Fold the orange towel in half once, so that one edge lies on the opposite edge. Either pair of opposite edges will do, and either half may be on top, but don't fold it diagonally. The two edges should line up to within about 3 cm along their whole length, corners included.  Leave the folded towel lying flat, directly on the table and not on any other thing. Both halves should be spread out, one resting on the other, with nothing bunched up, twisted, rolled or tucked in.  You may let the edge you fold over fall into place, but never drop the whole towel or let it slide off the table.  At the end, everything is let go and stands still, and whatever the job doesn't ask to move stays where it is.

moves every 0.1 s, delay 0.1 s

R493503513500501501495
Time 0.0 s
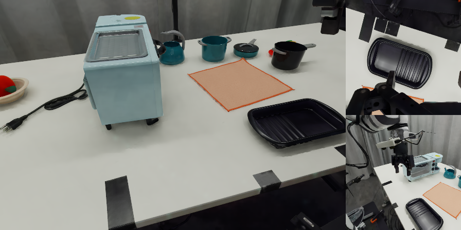C539 R569529336522597494417515447088e611433237

R485506526501502503495
R479509537501502503491
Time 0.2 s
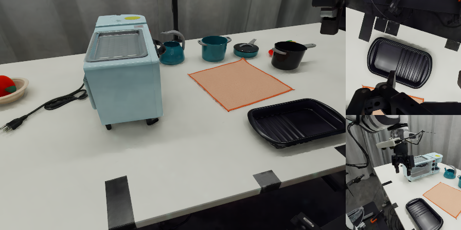C539 R568529337521598495417515446082e610433238

R475511545500503503495
R474511548499503503500
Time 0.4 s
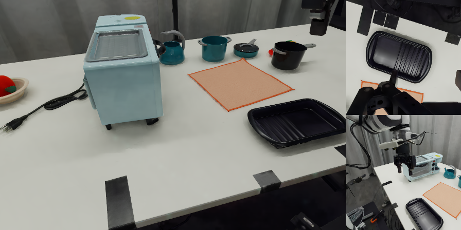C539 R564531343519598496417514447077e608432244

R474512550499504503495
R474513551499504503494
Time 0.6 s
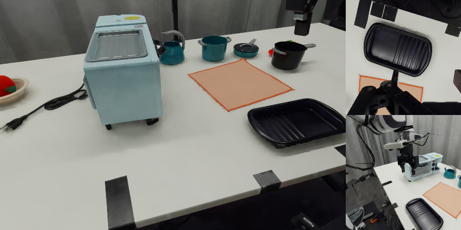C539 R561533350517598496416513447074e605431251

R474513549500504503500
R473514549500504504496
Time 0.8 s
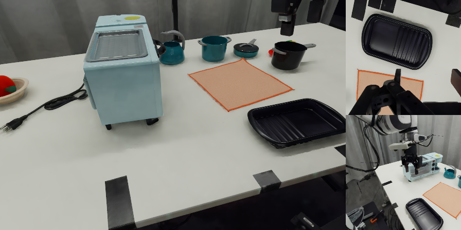C539 R558535354516599496415512448072e603431255

R473514549500504504495
R474514548500504504500
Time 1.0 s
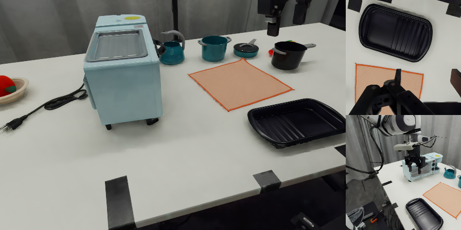C539 R555537360515599497415511449067e600431262

R474516548499504504495
R474518548499504504495
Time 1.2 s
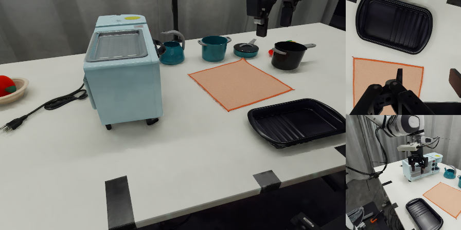C539 R552539366513599497414510450066e598432268

R474518547500504504500
R474520547500504504494
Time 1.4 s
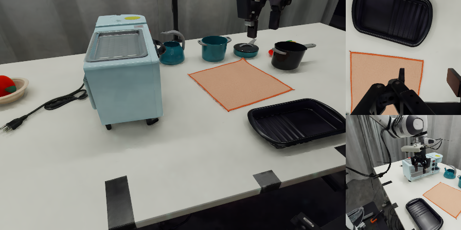C539 R548542372512599497414509450062e595433274

R474522547500504504494
R474522546500504504500
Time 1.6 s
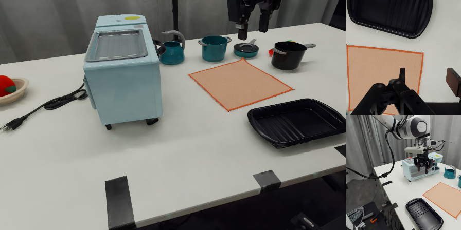C539 R545545377510599498413508451056e593435280

R475525546500504504495
R475527545500504504495
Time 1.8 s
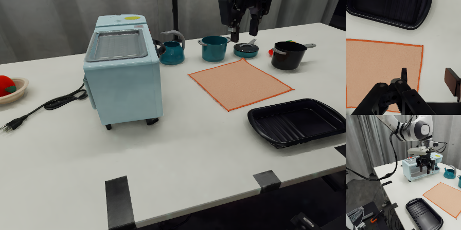C539 R542548383509600498413507452055e591438286

R476527544500504504500
R477530542500504504495
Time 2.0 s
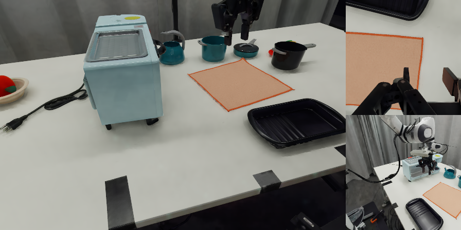C539 R539553388507600498412506453051e588441291

R477532541500504504495
R478533540500504504500
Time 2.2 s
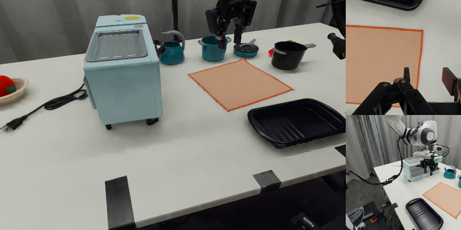C539 R536557392506600499412505454046e586444296

R479536538500504505495
R480538536501504505495
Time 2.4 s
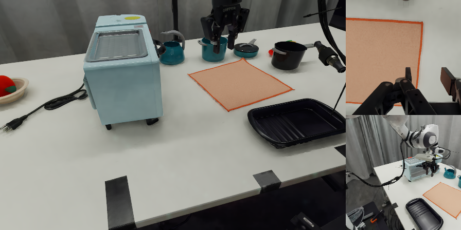C539 R534562397504600499411503454045e584447301

R482539534501504504500
R484541530501503504500
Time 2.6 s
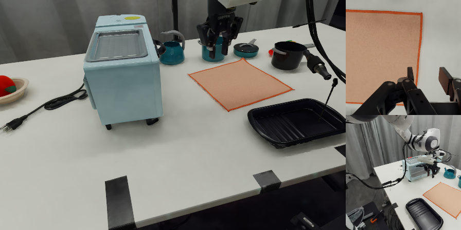C539 R531568400503600499411502455041e583451306

R486542527500503503500
R487541524500503503500
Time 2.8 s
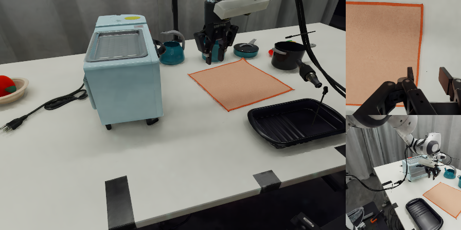C539 R530575403502600499410501456041e581455309

R490530520500503502500
R492526517
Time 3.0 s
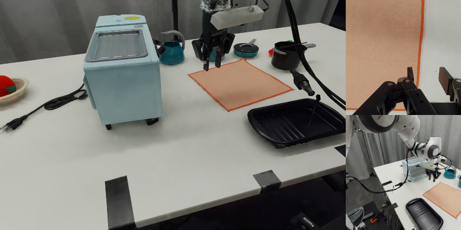C539 R529581405501600499410500456041e580459312

R493521514
R494519512
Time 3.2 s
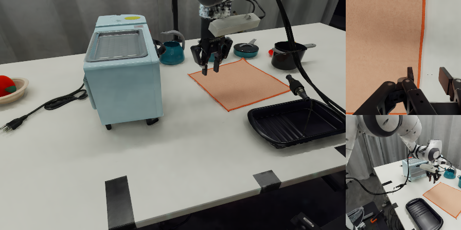C539 R528584406501600499410500457041e579461314

R495517511
R495515510
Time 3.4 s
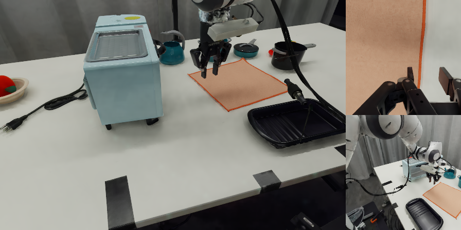C539 R528587406500600499410500457041e579463316

R496512510
R496511510
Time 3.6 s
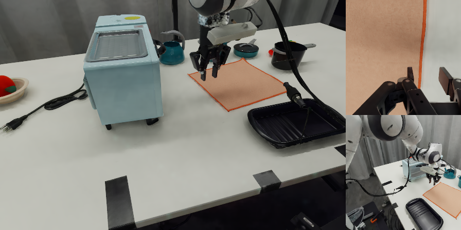C539 R528589406500600498410500457041e578464316

R496510510
R496510509
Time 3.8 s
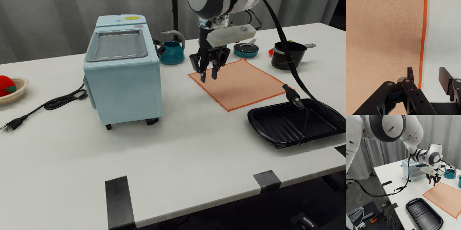C539 R528591407500600498410499457041e578465317

R496509509
R497506509
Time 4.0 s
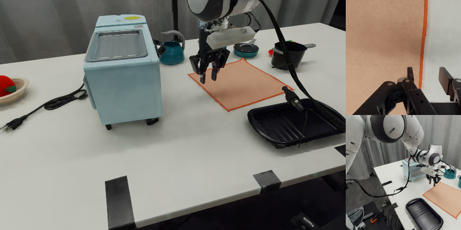C539 R527592407500600498410499457041e578466318

R497504509
R497502508
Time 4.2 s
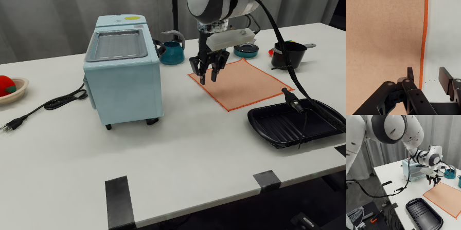C539 R527593407500600498410499457041e578466318

R497501508
R497500508
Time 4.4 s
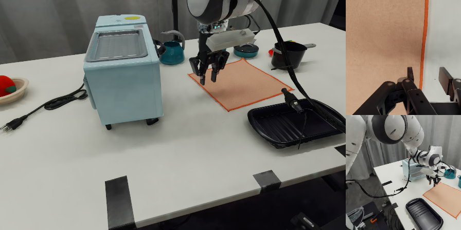C539 R527593407500600498410499457041e578466318

R497500508
R498501507
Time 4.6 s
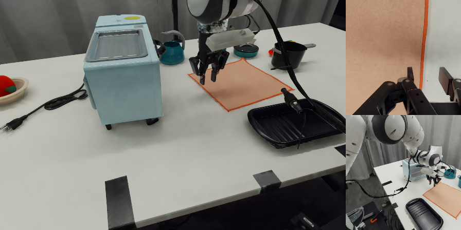C539 R527593408500600499410499457041e578467318

R498501504
R499501502
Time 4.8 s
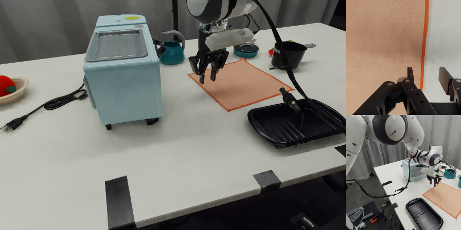C539 R527593409500600499409500458041e577467318

hold
hold
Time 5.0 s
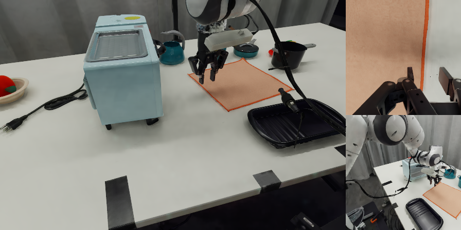C539 R527593409500600500409500458041e577468319

hold
hold
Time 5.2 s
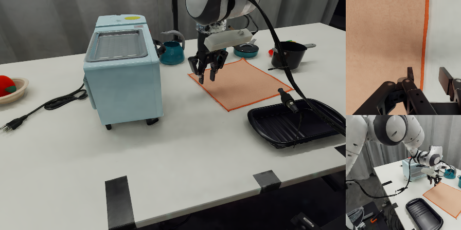C539 R527593409500600500409500458041e577468319

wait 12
R500502498
R499505498
R499506498
R498509498
R497512498
R497512498
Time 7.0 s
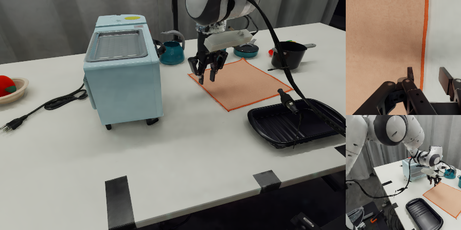C539 R526594409500600499409500458041e577468319

R497512499
R498513501
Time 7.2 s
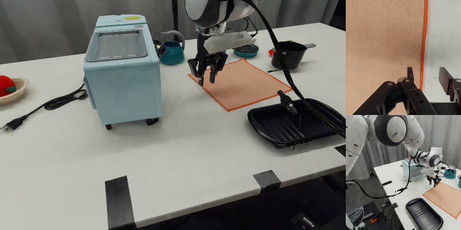C539 R526596408500600498409500458041e576469319

R498511502
R498512504
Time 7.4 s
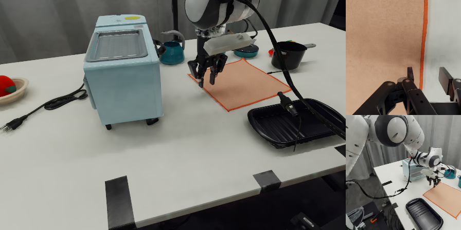C539 R527597408501600498409500458041e576469319

R497513505
R497512505
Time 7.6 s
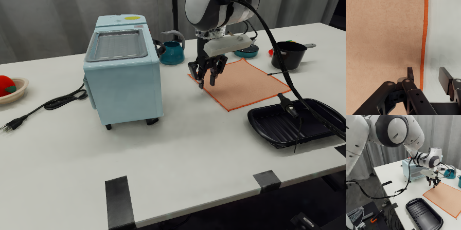C539 R527598407501600498409499458041e576470320

R497513505
R497513506
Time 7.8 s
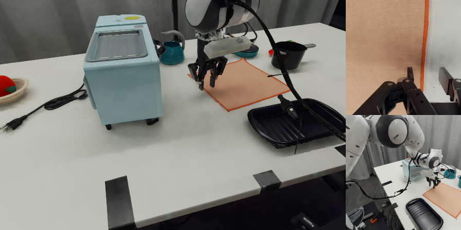C539 R527599407501600497409499458041e576470320

R497512506
R497512506
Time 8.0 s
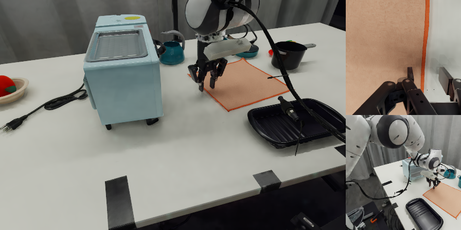C539 R527600407500600497409499458041e576471320

R496513506
R496512507
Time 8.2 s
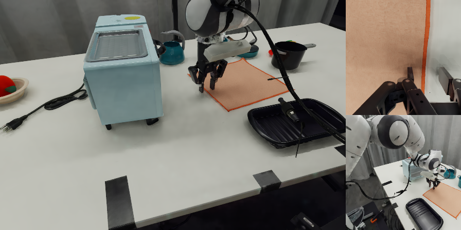C539 R527601407500600497409499458041e576471321

R496512507
R496513507
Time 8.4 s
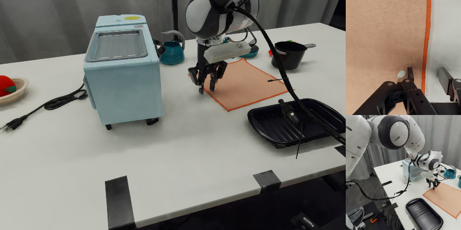C539 R527602407500600497409499458041e576472321

R496513507
R496516507
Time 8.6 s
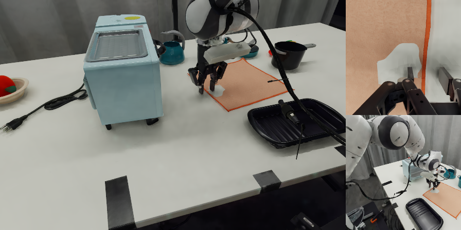C539 R527602407500600497409499458041e576472321

R496518507
R500500500500500500500
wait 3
R500496500
R500492500
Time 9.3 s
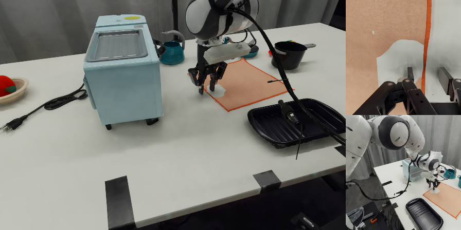C539 R527602407500600497409499458041e576472321

R500492500500500500460
R500493499500500500460
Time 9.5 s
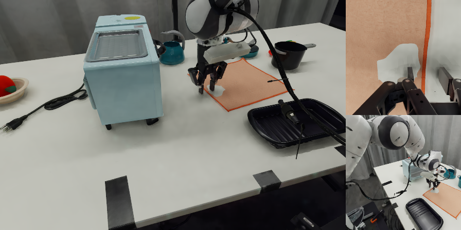C539 R527602407500600498409499458038e576472321

R500495499500500500462
R501496498500500500471
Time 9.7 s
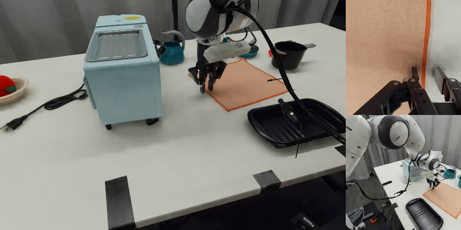C539 R527601407500600498409499458016e576471321

R501497498499500500480
R501497498499500500489
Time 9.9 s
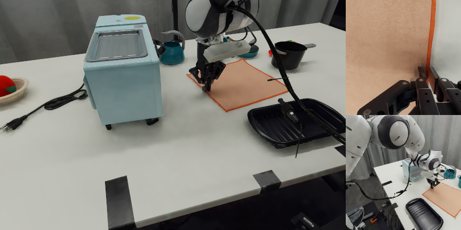C539 R527601407500600498409499458009e576471321

R501498498500500500491
R500498499500500500491
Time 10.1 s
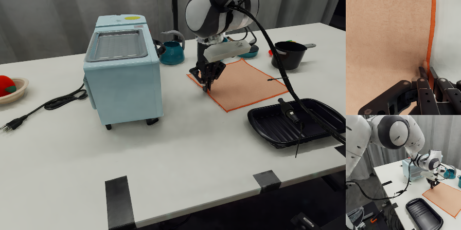C539 R527601407500600498409499458009e576471320

R500498499500500500491
hold
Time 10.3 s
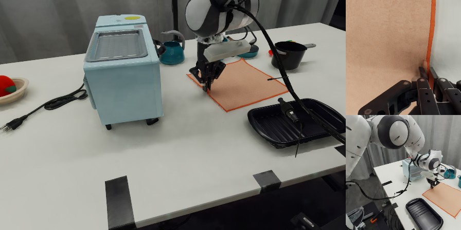C539 R527601407500600498409499458009e576471320

hold
hold
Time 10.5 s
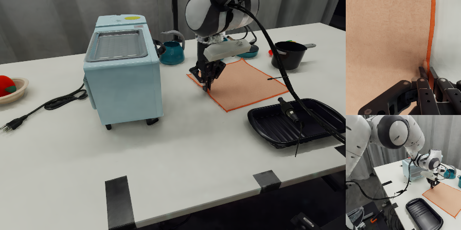C539 R527600407500600498409499458009e576471320

hold
R502491499
R503481500
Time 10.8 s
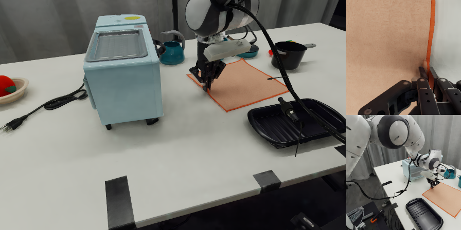C539 R527600407501600498409499458009e576471320

R510466503
R517456506
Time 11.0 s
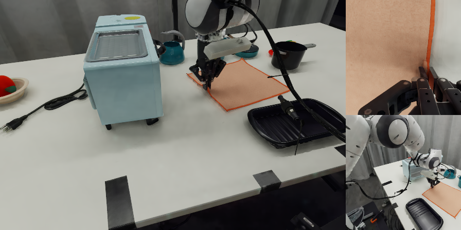C539 R527597408501600498409500458009e577469319

R516465505
R512479502
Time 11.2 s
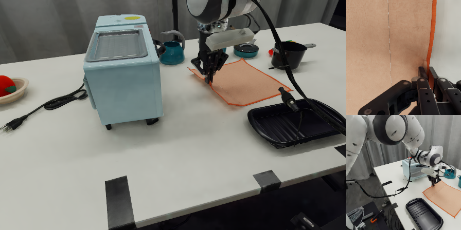C539 R530590409501600498409500459009e578466318

R506494498
R501502497
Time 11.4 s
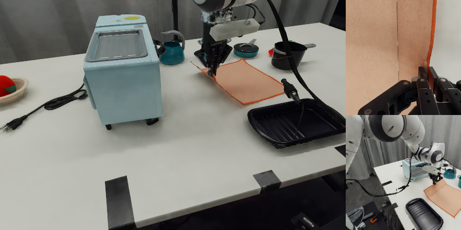C539 R531587409501600498409500459009e579464317

R499504498
R499502501
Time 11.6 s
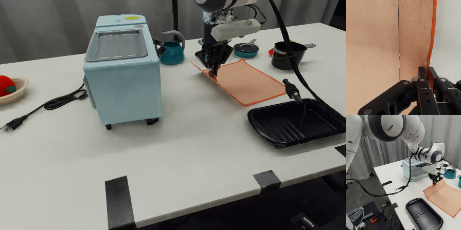C539 R531588408501600497409500458009e579464317

R499500504
R499500504
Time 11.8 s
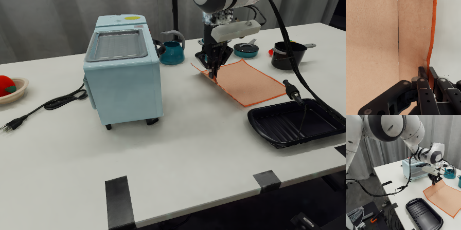C539 R531588408501600497409500458009e579464317

R499500504
R498500504
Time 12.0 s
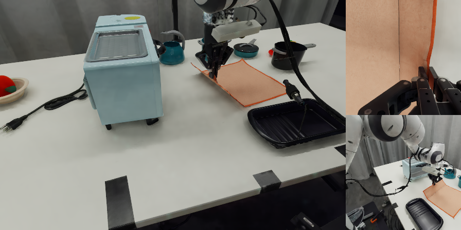C539 R532588408501600497409499458009e579464317

R498500503
R498500503
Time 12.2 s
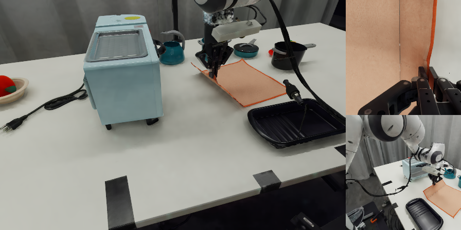C539 R531588408501600497409499458009e579464317

R499500502
hold
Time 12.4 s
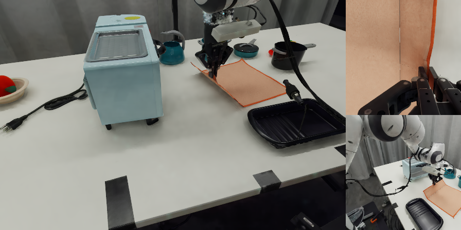C539 R531588409500600498409499458009e580464317

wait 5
R508490505
R516479508
R530467513
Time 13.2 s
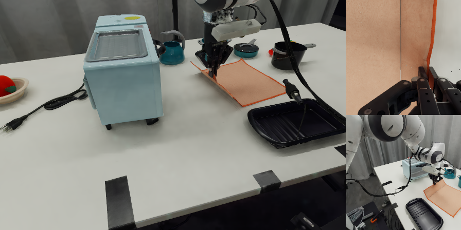C539 R533586411500600499409499458009e581463317

R542457515
R547458514
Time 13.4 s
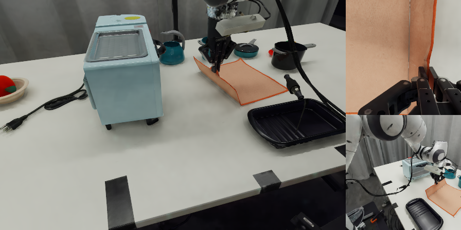C539 R537582414499600499409499458009e583462317

R547464513
R542473510
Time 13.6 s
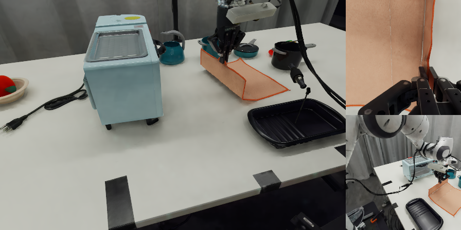C539 R544575417499600499409499458009e586460316

R541484510
R541491510
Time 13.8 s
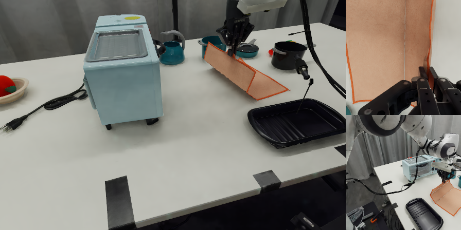C539 R550572420499600500409499458009e588459316

R541495511
R542501513
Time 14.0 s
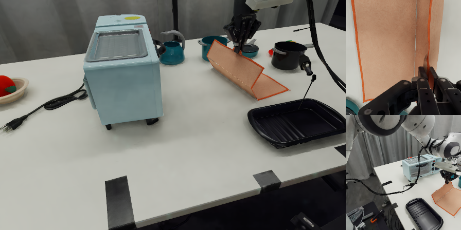C539 R557572422499600499409499458009e590459316

R542506515
R539511515
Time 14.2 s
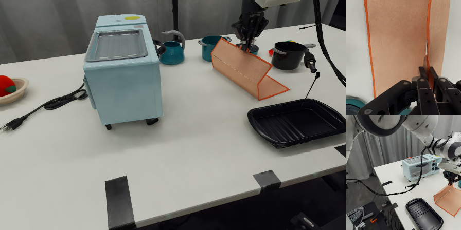C539 R563571425500600500409499458009e592459317

R537519516
R535524517
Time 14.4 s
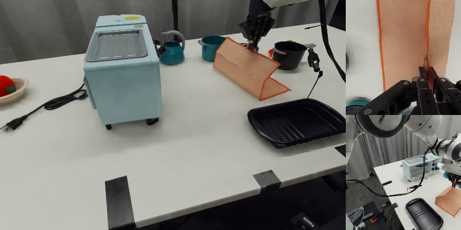C539 R569573427500600499409499458009e594461319

R532526518
R529531519
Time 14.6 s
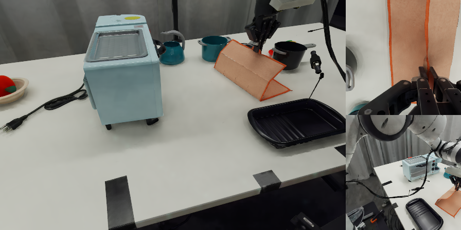C539 R575577429500600498409499458009e595463321

R527536520
R524537519
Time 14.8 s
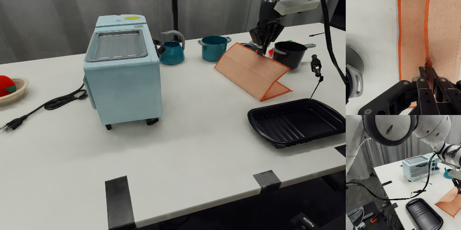C539 R579581431500600498409499458009e597467323

R518533517
R512527515
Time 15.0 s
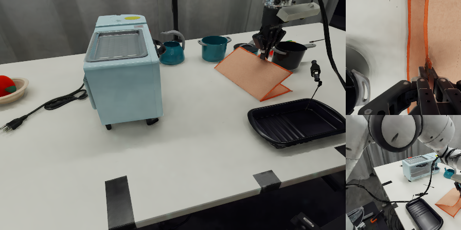C539 R583586433500600497409499458009e598470326

R506517512500500500527
R502509509500500499527
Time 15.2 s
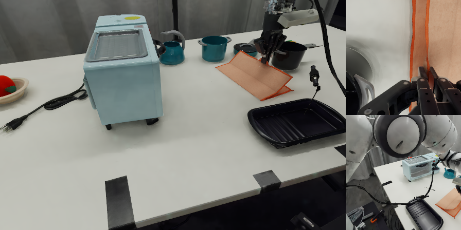C539 R584590434500600497409499458010e598473327

R501503507501500499525
R501501505500499499516
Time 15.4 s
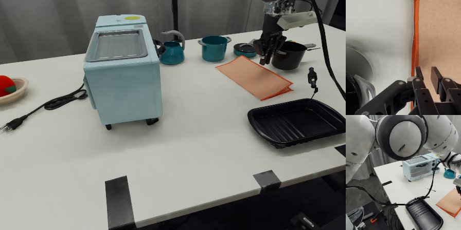C539 R584590435500600497409499458031e598474328

R501501503500499499508
R501502502
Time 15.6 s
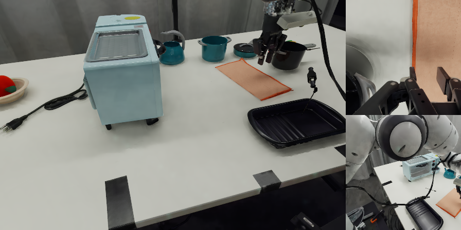C539 R584590435500600498409499458035e598474328

R501503501
R501502501
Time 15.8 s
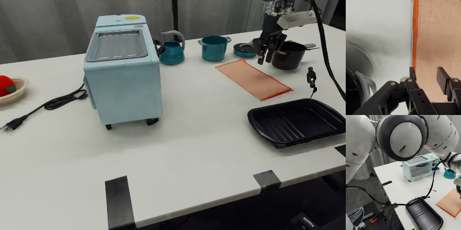C539 R584590436500600498409499458035e598474328

hold
hold
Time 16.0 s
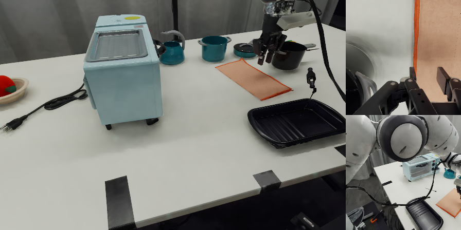C539 R584591436500600498409499458035e598475328

hold
hold
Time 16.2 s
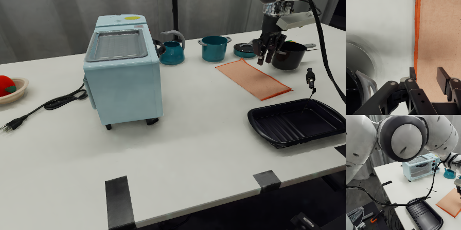C539 R584591436500600498409499458035e598475329

R499483498
R498468497
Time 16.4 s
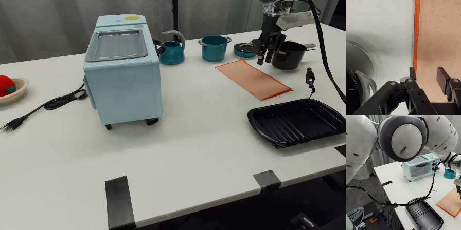C539 R584590436501600497409499458035e598475328

R491447494
R485431489
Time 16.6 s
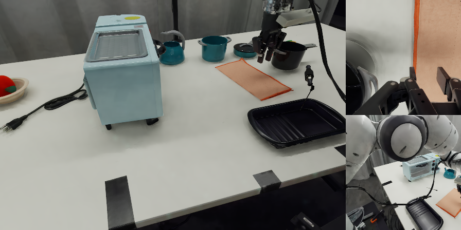C539 R583586437501600497410499457035e597473327

R481432486
R480439483
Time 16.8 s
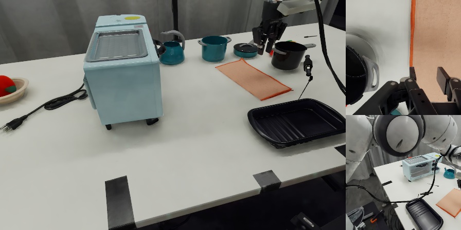C539 R581575437501600498410500456035e597469325

R487462485
R494482486499503500500
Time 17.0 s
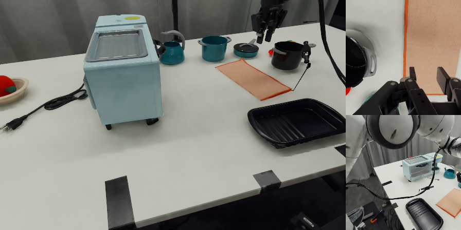C539 R577566436501600498411500455035e596466323

R499496488499503500500
R501501489499503500500
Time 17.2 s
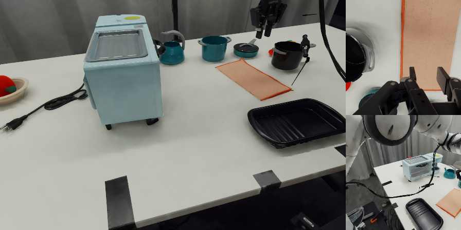C539 R577565435501600498411500455035e595465322

R501501490500503500500
R501500491500503501500
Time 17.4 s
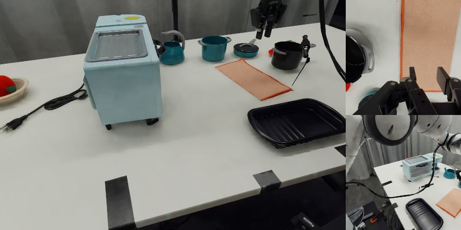C539 R577566435501600497410500456035e595465322

R501498492
R501497495
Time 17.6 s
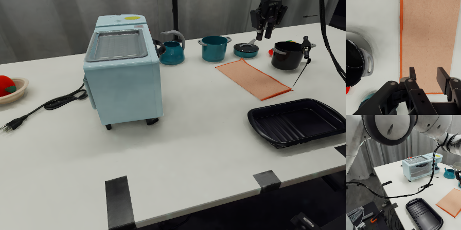C539 R577566433501600496410499457035e596464322

R500496497
R499498499
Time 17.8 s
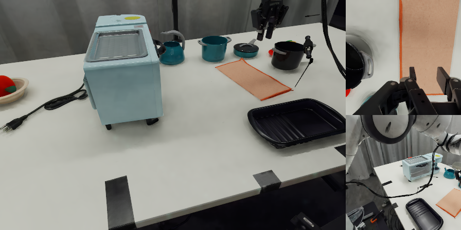C539 R578566433501600497409499458035e596463321

hold
hold
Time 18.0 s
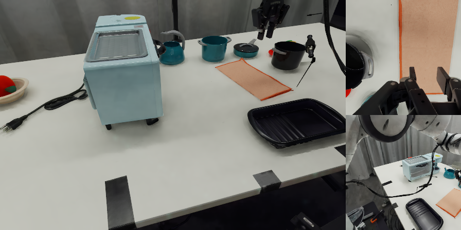C539 R577565432500600497409499458035e596462320

R500501502
R500501502
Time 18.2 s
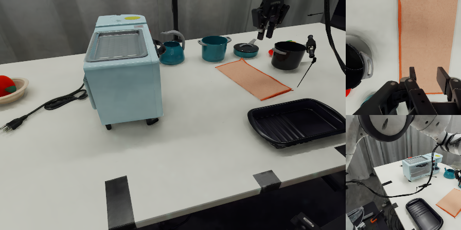C539 R577565432500600497409499458035e596462320

R500501502
R500501502
R500501502
R500501502
R500501502
R500501502
R500501502
R500501502
R500501502
R500501502
R500501502
R500501502
R500501502
R500500502
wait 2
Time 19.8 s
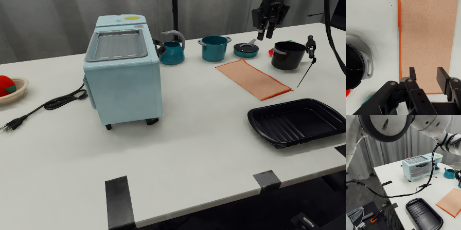C539 R577565433500600498409499458035e596462320

hold
hold
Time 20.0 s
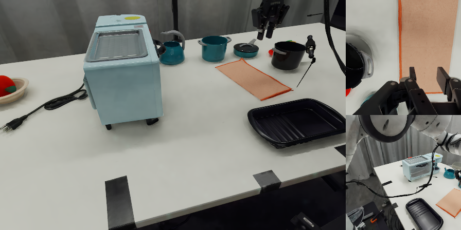C539 R577565433500600498409499458035e596463320

hold
hold
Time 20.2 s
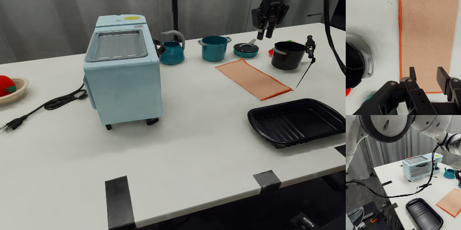C539 R577565433500600498409499458035e596463321

hold
hold
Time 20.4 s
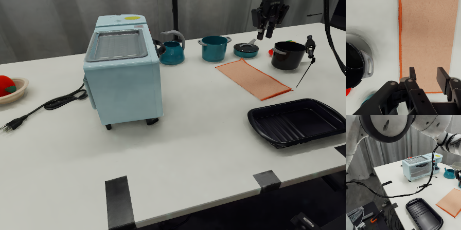C539 R577565433500600498409499458035e596463321

done
